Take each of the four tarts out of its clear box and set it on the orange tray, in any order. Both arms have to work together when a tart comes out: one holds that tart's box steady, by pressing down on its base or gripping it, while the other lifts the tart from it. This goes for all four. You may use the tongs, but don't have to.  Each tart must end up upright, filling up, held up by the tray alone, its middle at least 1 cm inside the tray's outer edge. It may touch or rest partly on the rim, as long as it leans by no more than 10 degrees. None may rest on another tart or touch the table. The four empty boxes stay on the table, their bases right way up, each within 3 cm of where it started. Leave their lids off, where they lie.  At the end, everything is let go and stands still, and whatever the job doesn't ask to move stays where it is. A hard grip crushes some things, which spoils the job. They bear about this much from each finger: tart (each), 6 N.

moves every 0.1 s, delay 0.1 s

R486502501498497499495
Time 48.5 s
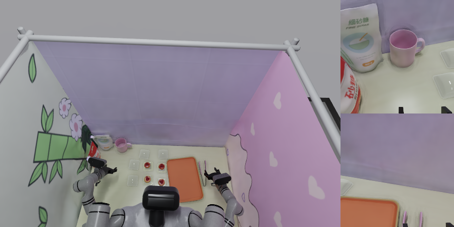C555 R576819356481559578597499524064e561778250 L412819359515582555596500474065e418780274

R472504502496494498495
R462504504496492498500
R464504504496493497500e508498498
R463504503495493497500e513497498
R469504501495493496500
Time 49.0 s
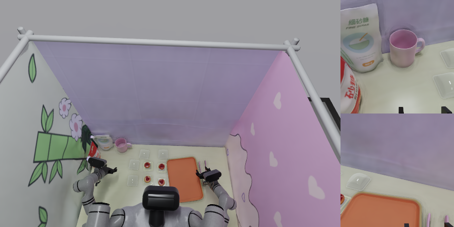C555 R560821357475565572594499534060e560779251 L412819359515582555596500474065e418780274

R467504503496492496500
R463504504496492497500
R476502503497495498500e514499506
R476502503497495498500e520498508
R474504502497493496500
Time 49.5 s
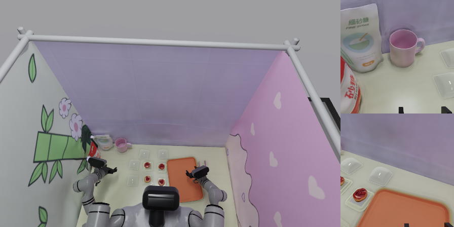C555 R545823358470572563590498544060e563780256 L412819359515582555596500474065e418780274

R464503503496492497500
R476501503497495498500
R475501504498495498500e514499518
R470504503496494498500e516499525
R466504504496491496500
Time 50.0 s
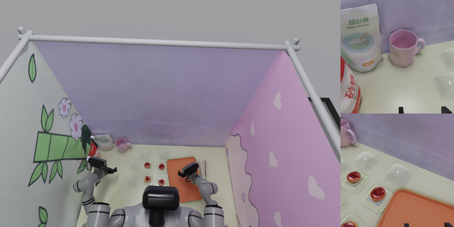C555 R530825358467577555585499553060e566781265 L412819359515582555596500474065e418780274

R478503503498495497500
R474501502498494499500e506498524
R470504502496494498500e508496534
R465504504496492496500
R478502503497494497500
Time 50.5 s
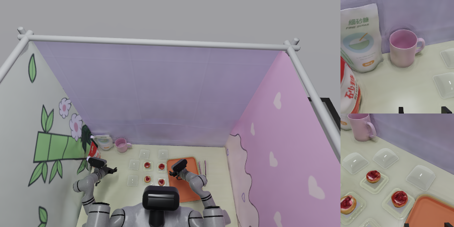C555 R515827359465582546578499562060e568780279 L412819359515582555596500474065e418780274

R475501503497495499500e500494528
R469504503496495498500e498492534
R465503504498492497500
R475501503499494498500
R480501501
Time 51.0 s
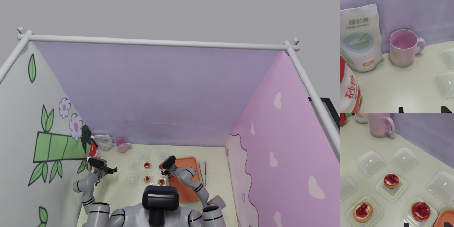C555 R501829361464585538572500570060e564778294 L412819359515582555596500474065e418780274

R481502501e500492518
R481502501e504490520
R488501504
R490501503
R490500501
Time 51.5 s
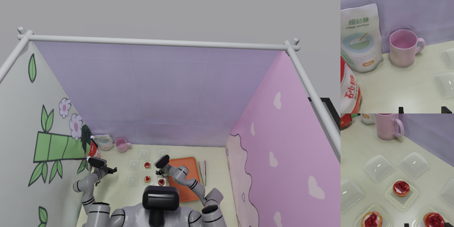C555 R493830361464586537571500570060e562775301 L412819359515582555596500474065e418780274

R491500500e506490515
R492501500e509488518
R496500503
R495500503
R494501501
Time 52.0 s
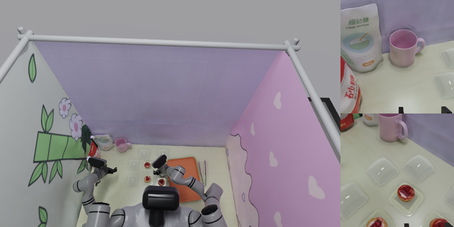C555 R489830362464586537571500570060e563772305 L412819359515582555596500474065e418780274

R496500500e503493509
Re505493509
R501499502
hold
hold
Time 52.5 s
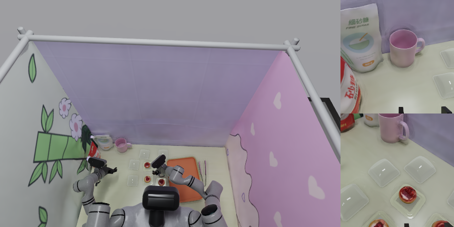C555 R488830362464586537571500570060e563771308 L412819359515582555596500474065e417780274

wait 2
L501500501e500500501
L504501503500499498500e500500502
L509501506499497496500e499500504
L514502508498496494500e499500507
L516502511498496493500e498499509
L519503513497494491500e498499511
L522503514496493490500e498499513
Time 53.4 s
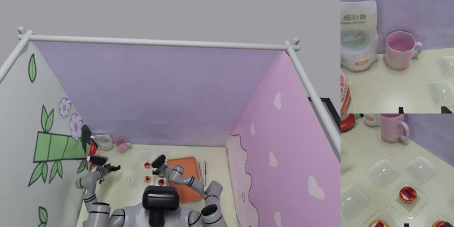C555 R488830362464586537571500571060e563771308 L418820363520582554598489481065e417780277

L525503515495493490500e498499514
L527503515495492489500e499498515
L529503515494491489500e499498515
L530504514493491489500e499497517
L530503514493491490500e500497518
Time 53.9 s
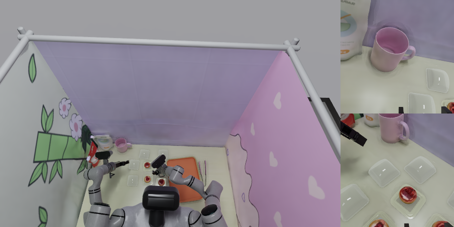C555 R488830362464586537571500571060e563771308 L433822370529582549594467500065e417779284

L530504512492490490500e500496518
L530505511492490491500e500496518
L529505510491489492500e501495518
L528505509491489493500e501495519
L526505509492490493500e501494518
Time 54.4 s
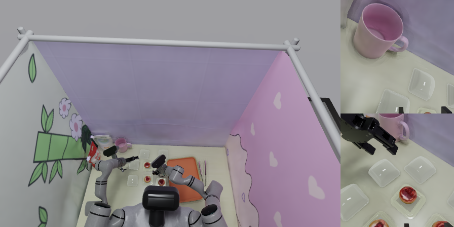C555 R488830362464586537571500571060e563771308 L448825375534584542584453526065e417778292

L523505508492490494500e502494517
L521505506492489495500e502494517
L520504506493490497500e502494516
L516505505493491498500e503494515
L514504505494491498500e503495513
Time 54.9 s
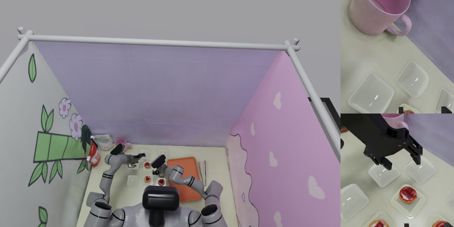C555 R488830362464586537571500571060e563771308 L460828378535586536571450550065e418775300

L511504504495492498500e502495510
L509503503496494499500e501496508
L507502503497495499500e501497507
L505501502498496500500e501498505
L502501501e500499502
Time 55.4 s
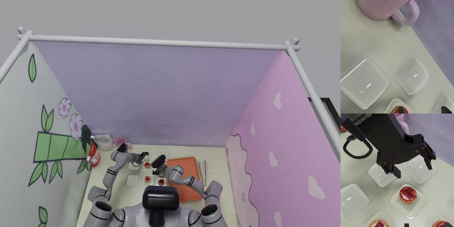C555 R488830362464586537571500571060e563771308 L465830379533588534562453562065e419773305

Le499499501
L498501501
hold
hold
hold
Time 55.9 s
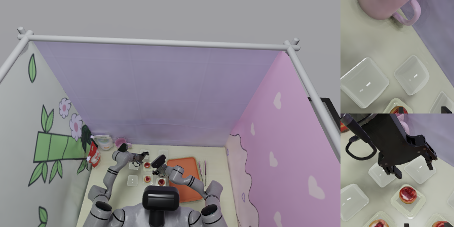C555 R488830362464586537571500571060e563771308 L466830380532588533562453563065e419772306

hold
R495502503 L500500500500500500460
R490503506 L500500500500500500460
R491501505 L500500500500500500460
R490501505e497491513 L499505498500500500476
R489503507e496488516 L497510497500500500488e490499495
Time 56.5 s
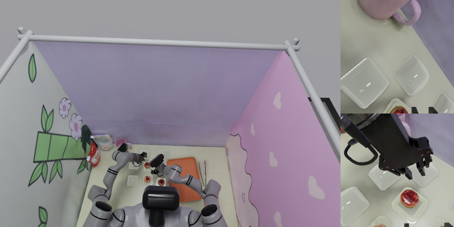C555 R485832363464586537571500570060e561770309 L465830380532588534562453563019e419772306

R492501506 L497509496e488498497
R492501505 L496508499
R489503505 L498511500
R490501504e495491511 L499510499
R490501504e496489513 L501510499
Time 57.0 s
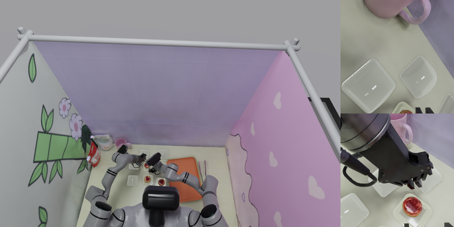C555 R480833366464586537571500570060e558767314 L464835379532588534562453563011e416772305

R490503508 L501512499
R493502506 L501509498e494499499
R491502503 L501509499e493498500
R490503505e492491509 L498510501
R490502503e494490510 L499509500
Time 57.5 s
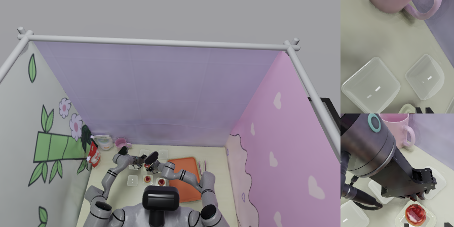C555 R476835369464586537571500570060e554764318 L465840379532588534562453563011e415772304

R493502504 L501507499
R494504505 L502507499
R492504503 L501508499
R493501501e496492507 L501505499e495498500
R495502501e497491508 L501504498e494497501
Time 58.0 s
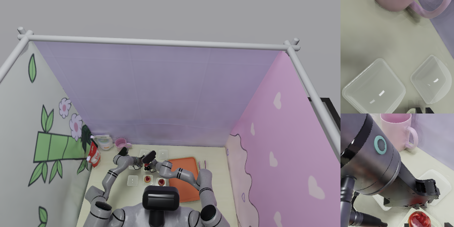C555 R473837370464586537571500570060e551761320 L465843379532588533562453563011e416772304

R497503504 L499503500
R496504504 L499503500
R495504501 L500503500
R496502500 L500502500
R497503500e497492506 L501502499
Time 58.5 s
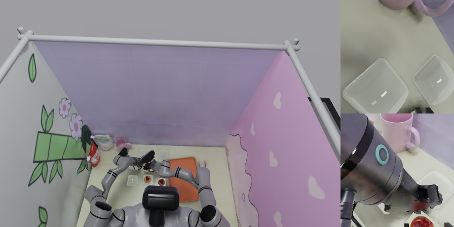C555 R471839372464586537571499570060e549759322 L464845379532589534562453563011e414772304

R497503500e497491507 L501502499
R498502503 L501503498e495498500
R499503502 L501503497e494498500
R498504500 L498503497
R497504500 L498504497
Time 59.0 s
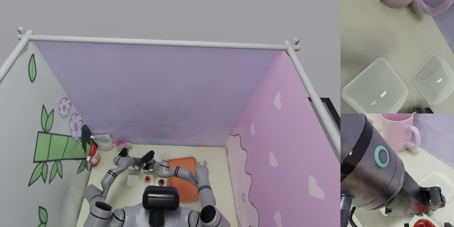C555 R470840372464586537571499570060e548757324 L465845379533588534561453563010e413771304

R498503500e497494504 L498504497
R498503499499500500487e498493505 L498504497
R499502502500500500487 L498503497
R499503501500500500491 L498503497
R498504499 L498504497
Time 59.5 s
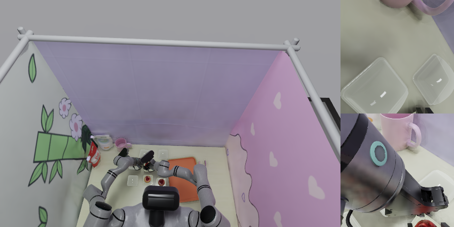C555 R470842373464586537571500570048e546755325 L465845379533588534562452563010e413771304

R498504499 L498504497
R498503500e498495503 L498503497
R499502499e499494504 L498503497
L498503497
L498503497
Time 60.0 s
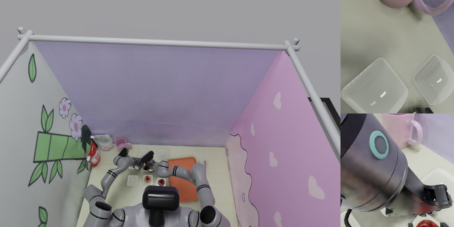C555 R469843373464586536571500570047e545754325 L465845379533588534561452563009e413771304

L498503497
L498503497
L498503497
L498503497
L498503497
L498503497
L498503497
L498503497
L498503497
L498503497
R500500500500500500492 L498503497
R500500500500500500492 L498503497
R500500500500500500494 L498503497
L498503497
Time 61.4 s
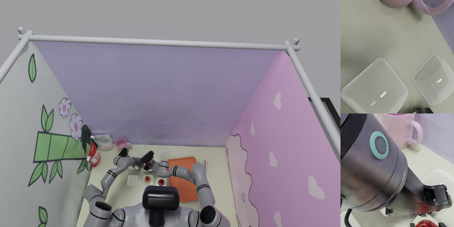C555 R469843373464586536571500570040e545754325 L465845379533588534561452563009e413771304

L498503497
L498503497
L498503497
R500496500 L498503497
R500492500 L498503497
R502489500 L498503497
R505489499 L498503497
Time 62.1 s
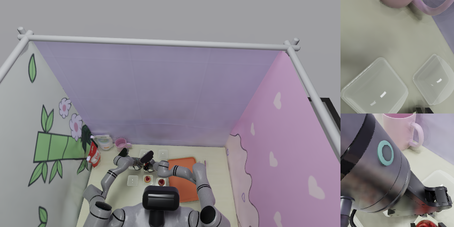C555 R469841372464586536571500571040e546753326 L465845379533588534561452563009e413771304

R507490499 L498503497
R507492500 L498503497
R509492498 L498499497
R510491496e512492505 L499495498
R511491496e513491505 L500491500
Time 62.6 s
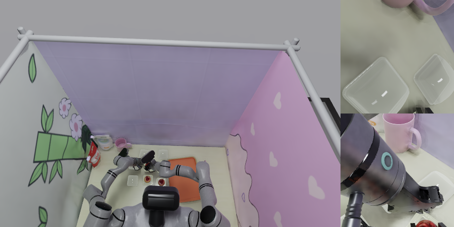C555 R471837370463586536571501570040e551751327 L464845378532588533562453564010e413771304

R512490497 L502487499
R511491496 L501486495
R512492497 L500488493
R508496499 L499494496
R505499501 L500498499
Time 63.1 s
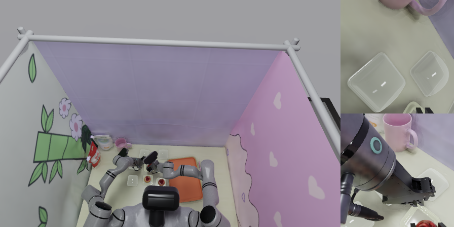C555 R476832367463586536571501571039e556748329 L465840376532589533562454564010e411771304

R502500501
R502500501 L500498501
R502500501
R501500501
R501500501
hold
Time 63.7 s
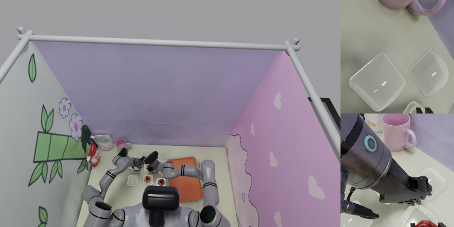C555 R476832367464586536571500570039e558748328 L465840376532589533562454563010e411771304

hold
R513500501500503500500
R526500502500506500500
R536501502500508500500
R538501501500509500500
R536501501500508499500
R535501502501507499500
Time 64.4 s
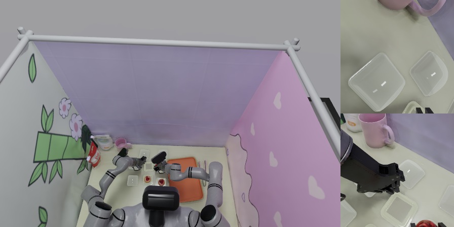C555 R490832368468586540579501561039e567750325 L465840376532588533562453563010e411771304

R536501502500508499500e525509484
R538502501500508499500e524509483
R536503500500509500500
R537504500500509500500
R536504501500508500500
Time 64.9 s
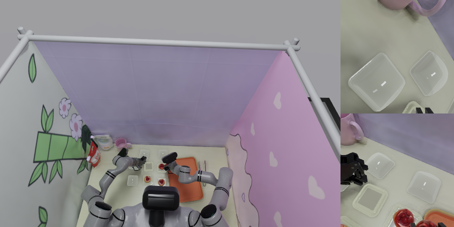C555 R508832369475586545587500549039e579752319 L465840376532588533562453563010e411771304

R529515501500507500500
R522526501500506500500
R511520498499504500500
R501513498e498513490
R497514500e496513491
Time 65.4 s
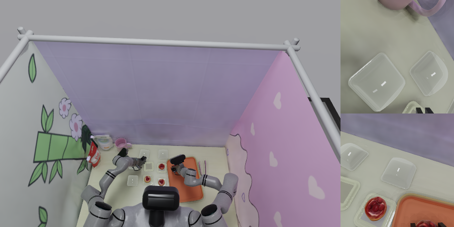C555 R520840370480586547592499540039e584756312 L465840376532588533562453563010e411771304

R499511498500500501512
R498503498500499500512
R498500499500499500508
R498500499
R498501499
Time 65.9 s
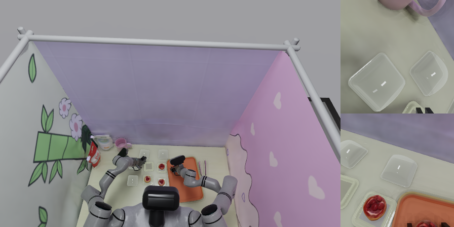C555 R520843370480586548592500540050e583758310 L465840376532588533562453563010e411771304

R499501499
hold
R499492499500500500508
R500483500500500500508
R492475495500498500506
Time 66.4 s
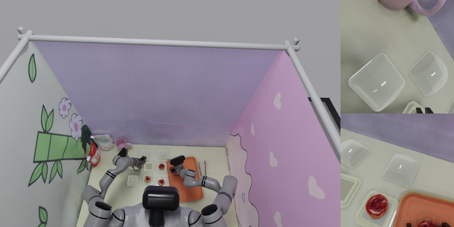C555 R519841369479586547591500540055e583758311 L465840376532588533562453563010e411771303

R485472489499496499500
R475481482498492499500
R474492480498489498500e488502507
R474498479498489498500e487505505
R472497479498490499500
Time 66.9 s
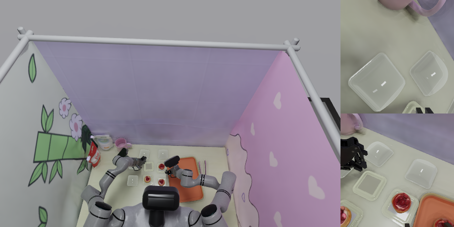C555 R510833361476588542586499552058e581755316 L465840376532588533562453563010e411771303

R471497478498488498500
R472497478498488499500
R472497479498489499500
R473498478497489498500
R474498480497489498500
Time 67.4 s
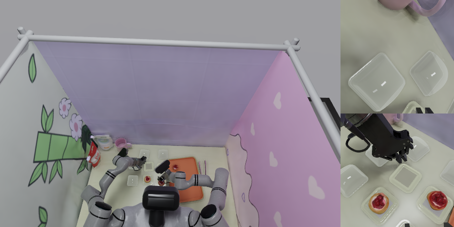C555 R496831350471590533574499568058e573755320 L465840376532588533562453563010e411771303

R485499488499493499500
R488499490499495499500e490504500
R488499490499495499500e489505501
R486499490499495500500
R490499492499496499500
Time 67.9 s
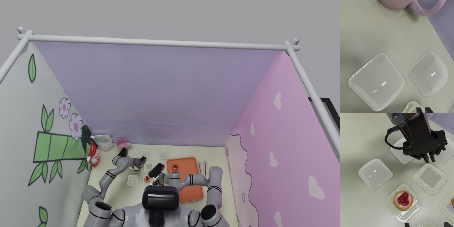C555 R488831343469591527565500576058e566756322 L465840376532588533562453563010e411771303

R492500494499497499500
R493499495500497500500
R494499496500498500500
R494499496500498500500
R494500496499497499500
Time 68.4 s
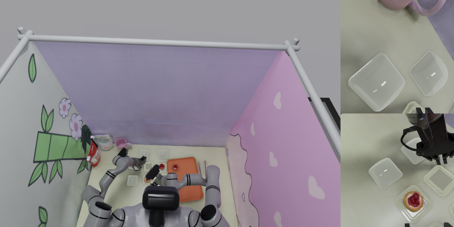C555 R484830340468592525561500580058e563755323 L465840376532588533562453563010e411771303

R495500496
R496499498
hold
hold
hold
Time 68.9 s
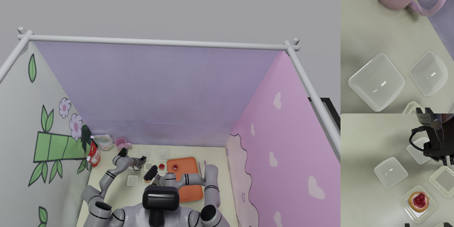C555 R482831339468592523559500581058e560755324 L465840376532588533562453563010e411771303

hold
R496502504 L501500495
R491504507 L501500491
R492503505 L500502491
R491503504 L501502490500502500500
R490505506 L502501488
R492503504 L501501491
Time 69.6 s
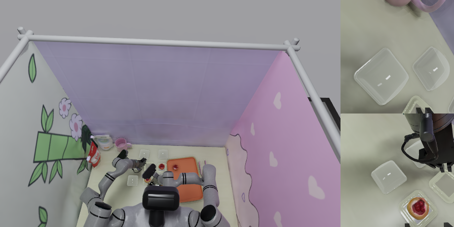C555 R479833342469592523559500581058e558755324 L465839372533588534562453562010e410772301

R492504504 L500501491
R490506506 L500501489500501500500
R492504504 L500502491
R492504503 L500501491499502500500
R491507506e492495504 L501500489
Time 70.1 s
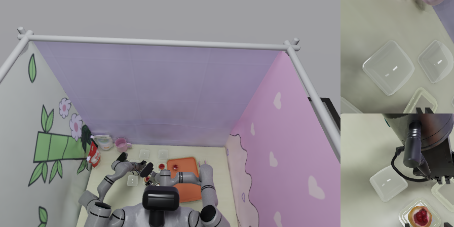C555 R476835345469592523559500581058e554755325 L465839368534588533563453562010e409773297

R493505503e495493505 L500501492
R495505502 L499502491
R494509505 L500501488500502500500
R494512504 L501501486
R495512501 L500501487500502500500
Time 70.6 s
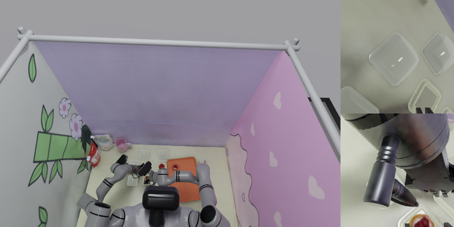C555 R472839348469592523559500581058e550755325 L466839363535588532564453560010e407773294

R496512500 L500502487
R497512501 L499503487
R498507499e498495503 L500505488
R500502499e499492505 L501508489
L503510493
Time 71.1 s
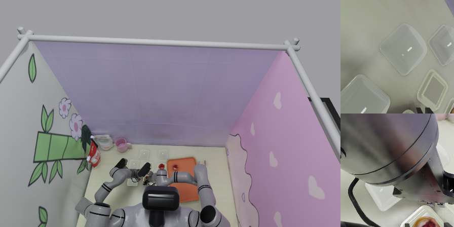C555 R471844348469592523559500581058e548755325 L465841357535588531565453559010e406774289

L503510496
L502509498
L501508498
R500500500500499500490e499493504 L500506498
R500500500500499500490e499492505 L499506497
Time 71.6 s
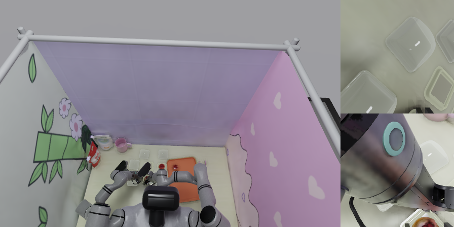C555 R471843348468592523559500581057e548754326 L466845355535588532565453559010e407775286

R500499502500500500485 L500504498
R500500500500500500490 L500503498
R500501500500500500494 L500503498
L500503498
L500503498
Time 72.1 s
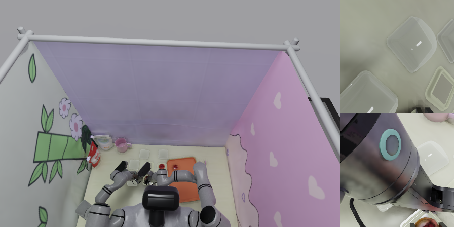C555 R471843348468592523558500581041e548753326 L466845356536588532565452559010e407775285

L500503498
L500503498
R500496500 L500503498
R500492500 L499503497
R502489499 L499503497
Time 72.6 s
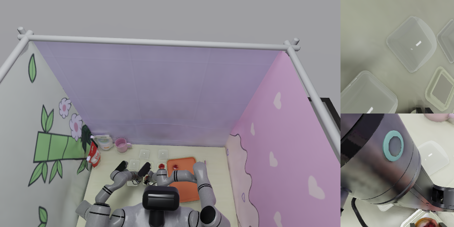C555 R471843348468592523558500581041e548752327 L466845356536588532565452559009e407775286

R505489498 L499503497
R505490498 L499503497
R504491498 L499503497
R506491497 L500498498e496497505
R508490495e509491504 L500494498e496497506
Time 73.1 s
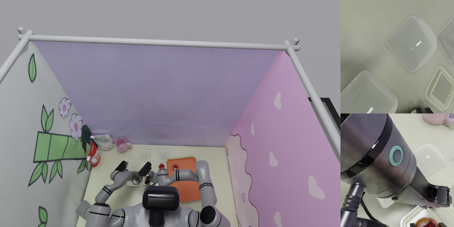C555 R473838346468592523558500581041e550750328 L466845355536588532565452559009e407775286

R510491495e510492504 L501491500
R510491495 L504489504
R510491495 L506487506
R510491496 L507487507
R506495499 L505492505
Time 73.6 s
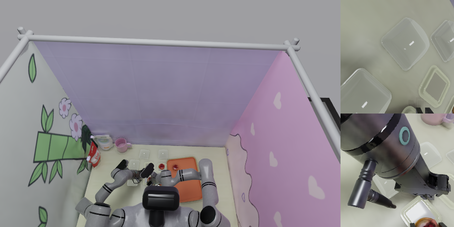C555 R477833343468592522558500581041e554747330 L467841356535588531565453560010e407774289

R502498501 L503497502
L502499500
L502499500
L502499500
L502499500
L502499500
hold
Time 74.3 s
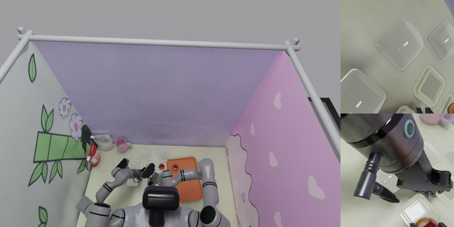C555 R478832343468592523558500581041e556746330 L468840357535588531565453559010e407774290

hold
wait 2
R511500503500504500500
R521500506500507500500
R531501509500510500500
R536501510500511500500
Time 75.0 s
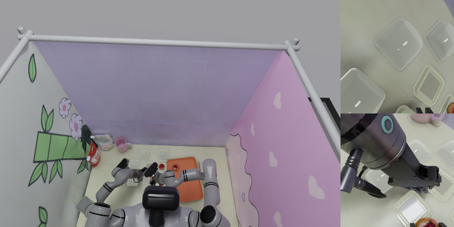C555 R483832344469592525564501577041e560747329 L468840357535588531565453559010e407774290

R529502508500509499500
R528501508500509499500e519506491
R531500507500510500500e523507488
R531501508500510499500
R531501508500510499500
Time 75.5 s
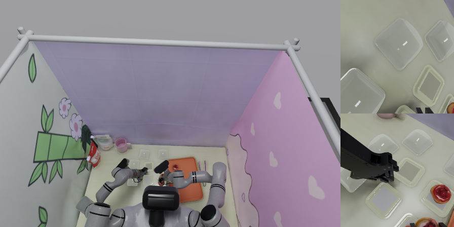C555 R499832348475592530577500564041e572748325 L468840357535588531565453559010e407774290

R532500509500511500500
R531501508500510500500
R530505508500510500500
R532508509500511500500
R527508507500509499500e514508484
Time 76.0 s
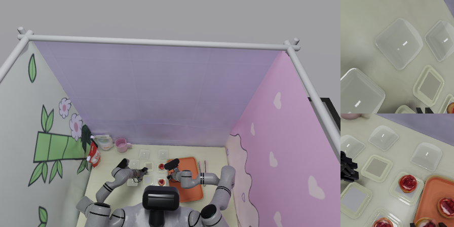C555 R514833353480592534587501549041e581749320 L468840357535588531565453559010e407774290

R517516505500507500500e507515485
R510526501500505500500
R505524499
R499517498
R497508499500500501510
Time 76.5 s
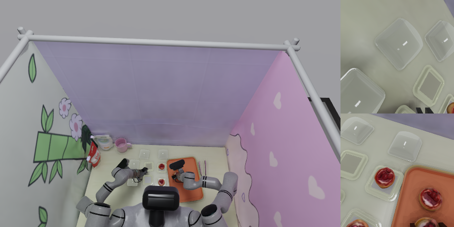C555 R522842355485592536592499540041e584754314 L468840357535588531565453559010e407774290

R499503498499500501510
R499501499500500500507
hold
hold
hold
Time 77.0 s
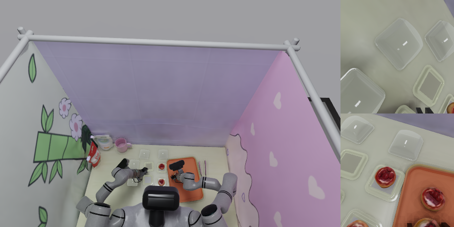C555 R521843355484592537592500540050e584755313 L468840357535588531565453559010e407774290

hold
R500492500500500500508
R500484500500500500508
R494477504502493502506
R489475505504486503500
R483481508506485503500e507492500
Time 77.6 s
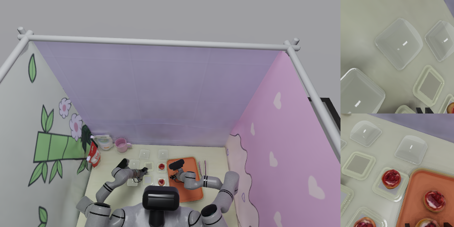C555 R519837354480591536588501547058e585752314 L468840357535588531565453559010e407774290

R482490509505488503500e501499500
R482495506503491503500
R490497504502495501500
R492498504502496501500
R491499503502495501500
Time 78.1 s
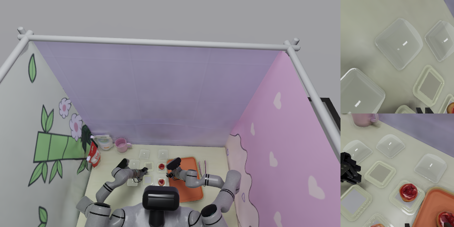C555 R512833357470588537579501561058e587749315 L468840357535588531565453559010e407774290

R490499503502495501500
R492499502501496501500
R493499502501496501500
R494499503501496501500
R494499503501497501500
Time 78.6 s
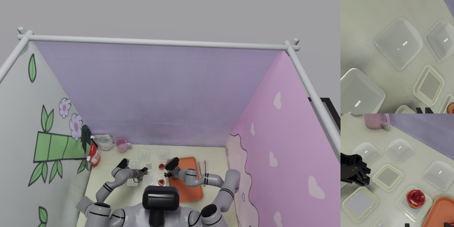C555 R508832358465586537574501568058e586749316 L468840357535588531565453559010e407774290

R494499503501497500500
R496500501
hold
hold
hold
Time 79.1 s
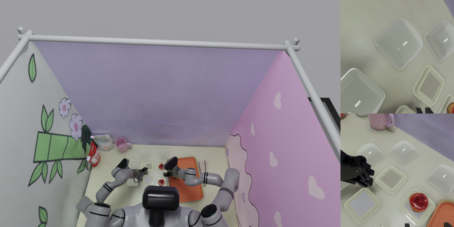C555 R506832359464586536571500570058e585748317 L468840357535588531565453559010e407774290

hold
R497501504 L504500504
R494502507 L508500508
R492502508 L509500510
R491502508 L509500510
R491502508 L509500510
R491502508 L510500510
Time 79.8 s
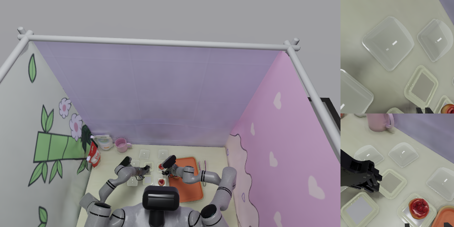C555 R503834362465586536571500570058e582749319 L472840361535588531565453559010e410774295

R491502508 L509500510
R491502508 L510499510e504495514
R491503507 L509499510e503494515
R492503507 L508500510
R492504506 L507501510
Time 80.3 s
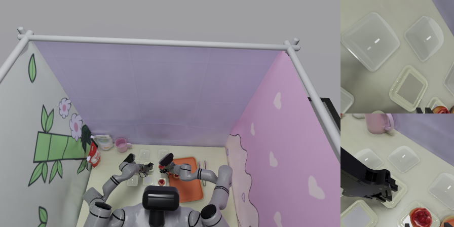C555 R500836366464586536571500570058e577750321 L477839365535588531565453559010e413773301

R492504506 L510500509
R493505506 L510499510
R494506505 L510500510
R495508504 L510500510e504493515
R495508503 L510499510e504491516
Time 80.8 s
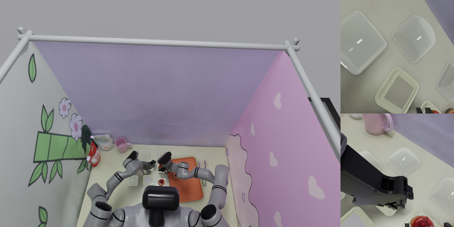C555 R497838369464586537571500570058e573751323 L482840370535588531565453559010e417772306

R496508502 L508499511
R496508501e496509496 L508500511
R497508501e496509496 L510501510
R498508501 L510501509
R499505501 L509504508
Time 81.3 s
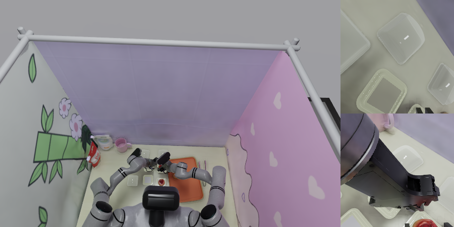C555 R495842371464586536571500570058e571754322 L487840375535588531565453559010e421769312

L509506507e505493511
L506509503e502494508
L501509503
L498509501
L501507500
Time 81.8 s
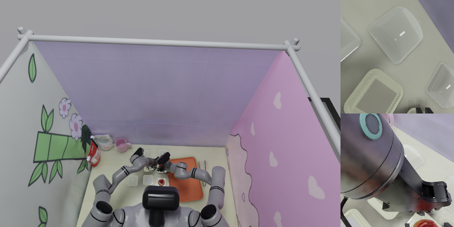C555 R495843371464586536571500570058e570754322 L490844377535588531565453559010e423768314

R500500500500500500488 L499506499
R500500500500500500488 L497506498e496497503
R500500500500500500484 L497504499e496496503
R500500500500500500490 L496503499
R500500500500500500494 L496503499
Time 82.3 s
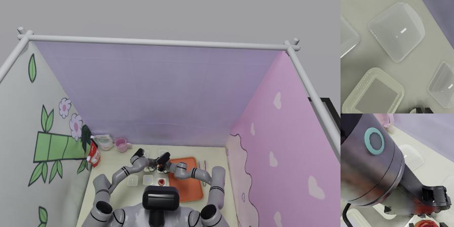C555 R495843371464586536571500570043e570754322 L490845377536588532565452559009e422767315

L496503499
L496503499
L496503499
L496503499
R500496500 L496503499
R500492500 L496503499
R502488499 L496503499
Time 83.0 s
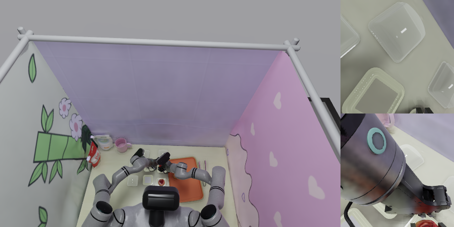C555 R495843370464586536571500570039e571754322 L490845377536588532565452559009e422767315

R504488498 L496503499
R506489498 L496503499
R506491499 L496503499e497495505
R507491497 L497498499e496493507
R509491495 L498494500
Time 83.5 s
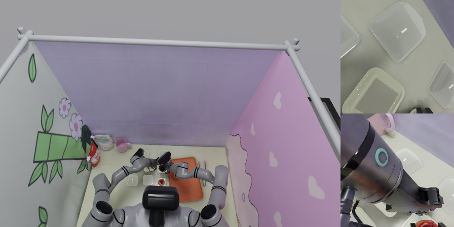C555 R496837369464586536571500571039e574752322 L490845377536588532565452559009e421766316

R510491495 L500490501
R511490496 L502487499
R511490495 L503485496
R511491495 L501486495
R507494498 L501491498
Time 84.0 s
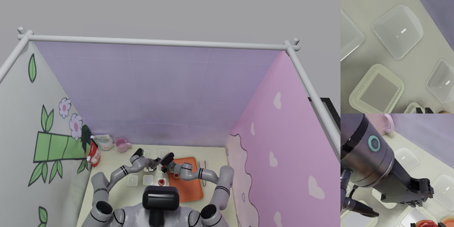C555 R501833366464586536571500571039e579749321 L489841374535589531566454560010e420765317

R503497501 L501496501
L502497502
L502497502
L502497502
L502497502
L502497502
L501498501
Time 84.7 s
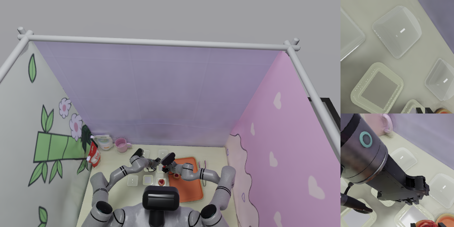C555 R502832365464586536571500570039e581749320 L489840374535588531566453559010e419765316

hold
hold
hold
R507500491500505500500
R514500483500510500500
R520502475500512500500
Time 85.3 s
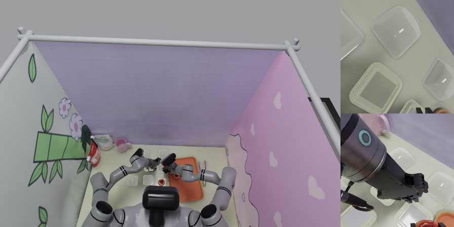C555 R504832363466586538575500566039e582750318 L490839374535588531565453559010e419765316

R523501473501514500500
R516502480500510499500
R515502480500510499500
R519501476500513500500e504522471
R515503479499509500500e504517476
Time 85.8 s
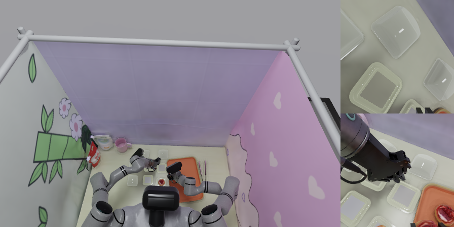C555 R514831352476586546588499548039e586758308 L490839374535588531565453559010e419765316

R515505480500511500500
R519507476500514500500
R513508480499509500500
R507516489500508500500
R506525491500510501500
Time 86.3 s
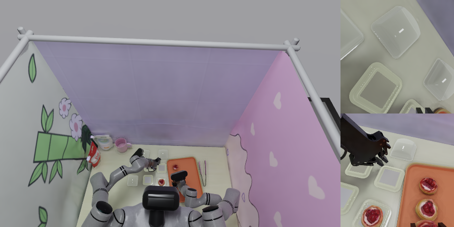C555 R522835342485586549596501529039e586765298 L490839374535588531565453559010e419765316

R505521499502503498500
R502512509504497497500e482478537
R498505505502497499512
R498502500500499500512
R499501499500499501508
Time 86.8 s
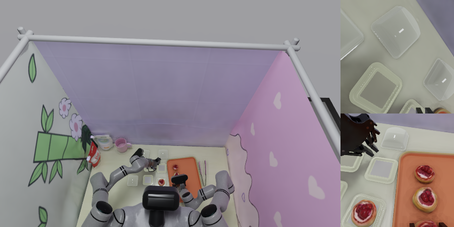C555 R523843341489586550597500523046e580755316 L490839374535588531565453559010e419765316

hold
hold
hold
hold
R499492500501500500508
R499485500501500500508
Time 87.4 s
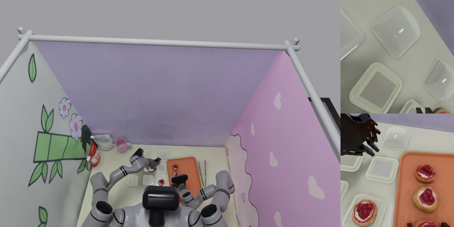C555 R523843341488586550597500524051e580754316 L490839374535588531565453559010e419765316

R498481500499494499506e513495495
R498482500498487498500e519488495
R496486497497486499500
R493488497497485498500
R488489498497484498500e506488503
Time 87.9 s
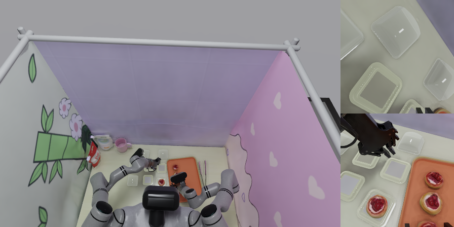C555 R520835339481588544591499541058e585749317 L490839374535588531565453559010e419765316

R486492497497484498500e506494499
R486496493496485499500
R485496494496484498500
R492497499499491499500e500498501
R492497500499492499500e501504497
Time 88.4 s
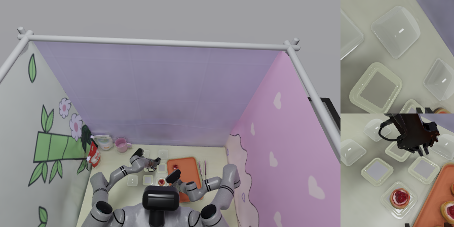C555 R513831337473590533575499566058e585742321 L490839374535588531565453559010e419765316

R492500495497491499500
R489498497498491499500
R495498499499495499500
R496498499499496500500e500501499
R495498499499495500500e501502498
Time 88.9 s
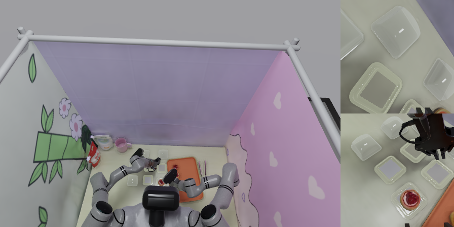C555 R509831335470592527565499576058e584741322 L490839374535588531565453559010e419765316

R495499498499495499500
R494499498499494499500
R493498498499494500500
R496499499499496500500
hold
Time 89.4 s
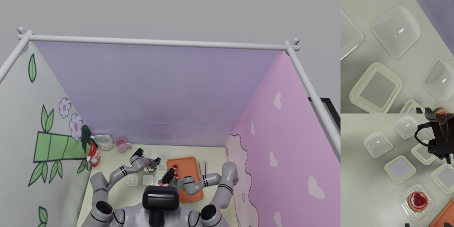C555 R507830334469592522557500582058e583740323 L490839374535588531565453559010e419765316

Re501504498
Re501505497
hold
hold
hold
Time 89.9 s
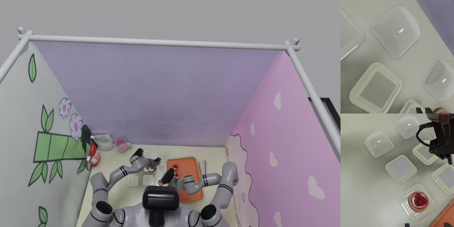C555 R507830334469593521557500582058e583741323 L490839374535588531565453559010e419765316

R495502504 L500500495500501500500
R491505507 L500500489
R491503505 L499501490
R491503504 L499502490500502501500
R489505506 L499501488
R492503504 L499501491
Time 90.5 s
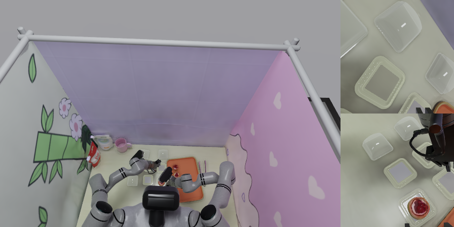C555 R503832337469593521557500582058e580742324 L490839370536588531566453558010e417766314

R491504504e494509499 L498501491
R490506506e492511499 L499501488500502500500
R493505503 L499502490
R493506502 L498502490
R491507505 L499501487500501501500
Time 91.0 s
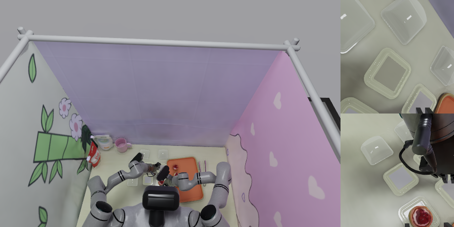C555 R500835340469593521557500582058e576745324 L490839365537588530567452556010e415767312

R493505503 L499501490
R495506502 L500501491500502500500
R494510503 L500501487
R494512503 L499501485
R494512501 L499501485499502501500
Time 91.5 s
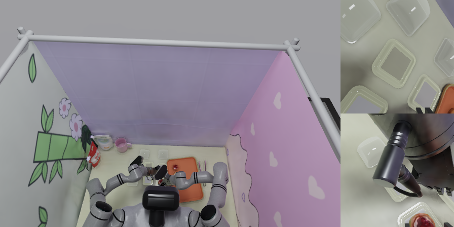C555 R497839342469593522557500582058e573748325 L490839359537588530569452555010e414768309

R497507500 L499501491
R498507499e499510494 L499502491
R498510501e499512493 L499502487
R499507500 L500502489
R499502499 L501505491
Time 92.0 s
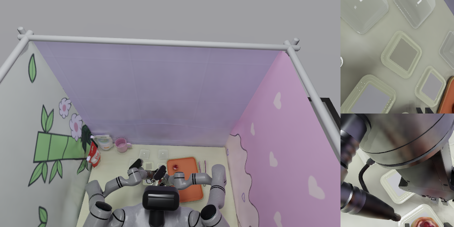C555 R495843343469593521557500582058e571752323 L489840354537588529570453554010e412769307

L501507490
L502510490
L503511495
L502510497
L501507498
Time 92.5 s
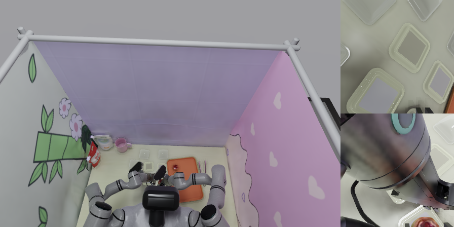C555 R495843343469593521557500582058e571752323 L490844351537588529570453554010e412771304

R499500500500500500490 L500506497
R500500500500500500490 L499506497
R500500500500500500486 L500504497
R501500501500500500491 L500503497
R501500501500500500494 L499503497
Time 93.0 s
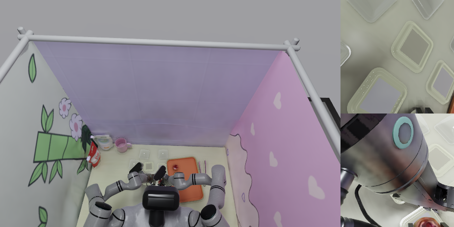C555 R495843342469593521556500583045e571752323 L490845351537588529570453554010e412772303

L499503497
L499503497
L499503497
L499503498
R500496500 L499503498
R500492500 L499503497
R502489498 L499503497
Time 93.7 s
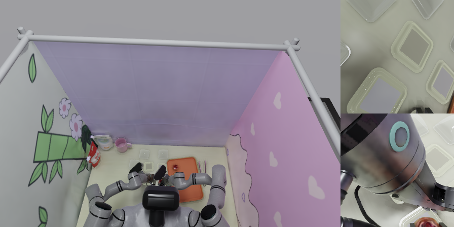C555 R495843342469593521557500582042e572752323 L490845351537588529570453554009e412772303

R504489497 L499503498
R505490497e506499498 L499502498e497497503
R505492498e505500497 L499502497e497497503
R507493495 L498497498
R509492494 L499491499
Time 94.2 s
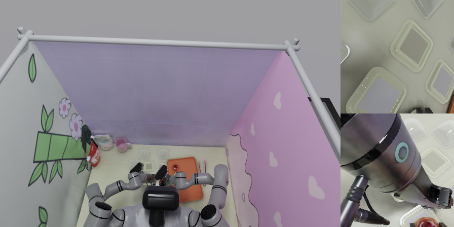C555 R497837341469593521556500583042e574750323 L490845350537588529570453554009e412771304

R510491494 L500486501
R507495497 L502488503
R506495497 L501489502501501499540
R507492495 L501486502501500499540
R509491494 L500483503501500500540
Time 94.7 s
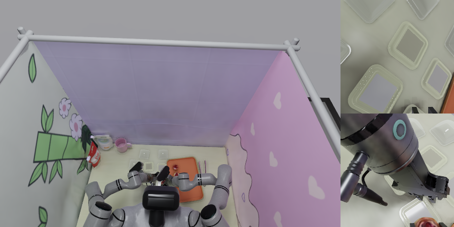C555 R500834338469593521556500583042e578748322 L490840350537589528570454554031e411770305

R507495497 L500489502500500500524
R504499499 L501495502501500500513
L501498502501500500505
L502498501
L502498500
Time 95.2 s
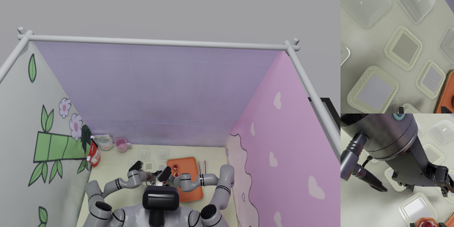C555 R502832337469593521557500582042e580747321 L489837350536589529570454554064e411769307

L502498501
L501498501
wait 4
R509500497500507500500
R519500493500513500500
R524501491500515499500
R525501491500516499500
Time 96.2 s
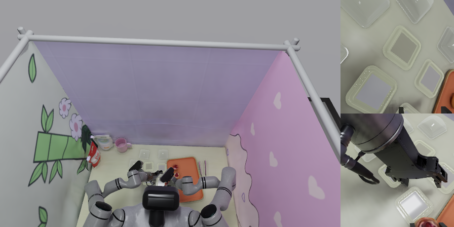C555 R507832336472593525567500575042e583749318 L490837350537588529570453554064e411769307

R525500491500517500500
R525500490500517500500
R525501490500516500500
R524503490500516500500e510517472
R523507491500517500500e507519470
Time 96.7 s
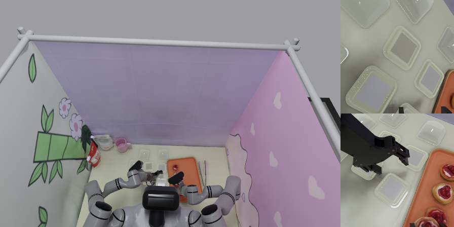C555 R521832331481593533586500551042e588756308 L490837351537588529570453554064e411769307

R521511491499518501500
R514518493499515500500
R509523496500513500500
R502521497500507500500
R499516498
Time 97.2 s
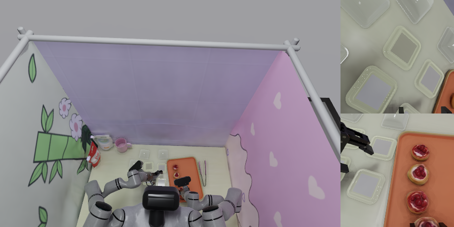C555 R529840328491593536596499526042e589764296 L490837351537588529570453554064e411769307

R497508500500500501509
R498502500500500501509
R499500501500500500507
hold
hold
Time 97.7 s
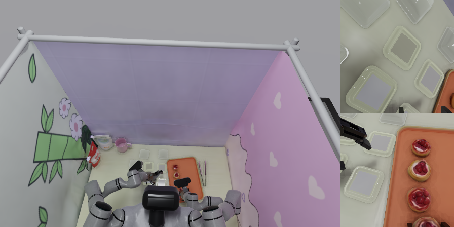C555 R529843328491593536597500525050e589765295 L490837351537588529570453554064e411769307

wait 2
R500492500500500500508
R500484500500500500508
R503474506499504500506
R508467512498507500500
R513468524498509499500
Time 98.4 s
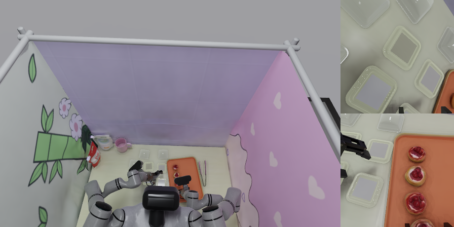C555 R529835330492593535598501521058e588764298 L490837351537588529570453554064e411769307

R518473531497510499500
R517479529498508499500
R515484522498507499500
R508492511499504499500
R503497504e499502500
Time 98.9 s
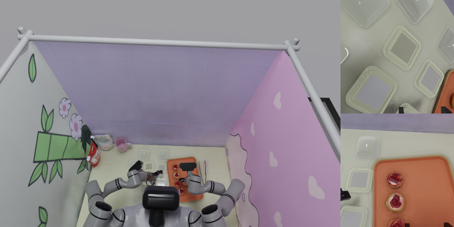C555 R536824343497594533600501506058e589757307 L490837351537588529570453554064e411769307

hold
hold
hold
hold
hold
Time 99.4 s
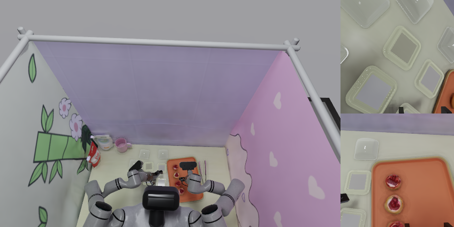C555 R536823343498594533600500506058e588757307 L490837351537588529570453554064e411769307

hold
hold
hold
hold
hold
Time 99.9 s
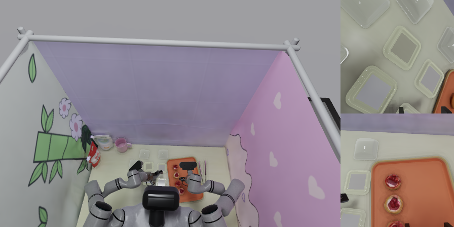C555 R537823343498594533600500506058e588757307 L490837351537588529570453554064e411769307

hold
hold
hold
hold
hold
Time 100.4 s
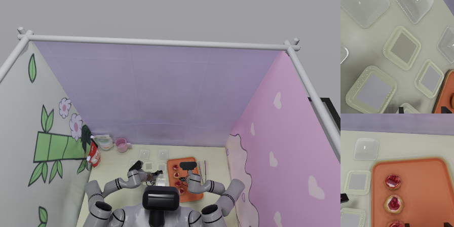C555 R537823343498594533600500506058e588757307 L490837351537588529570453554064e411769307

done
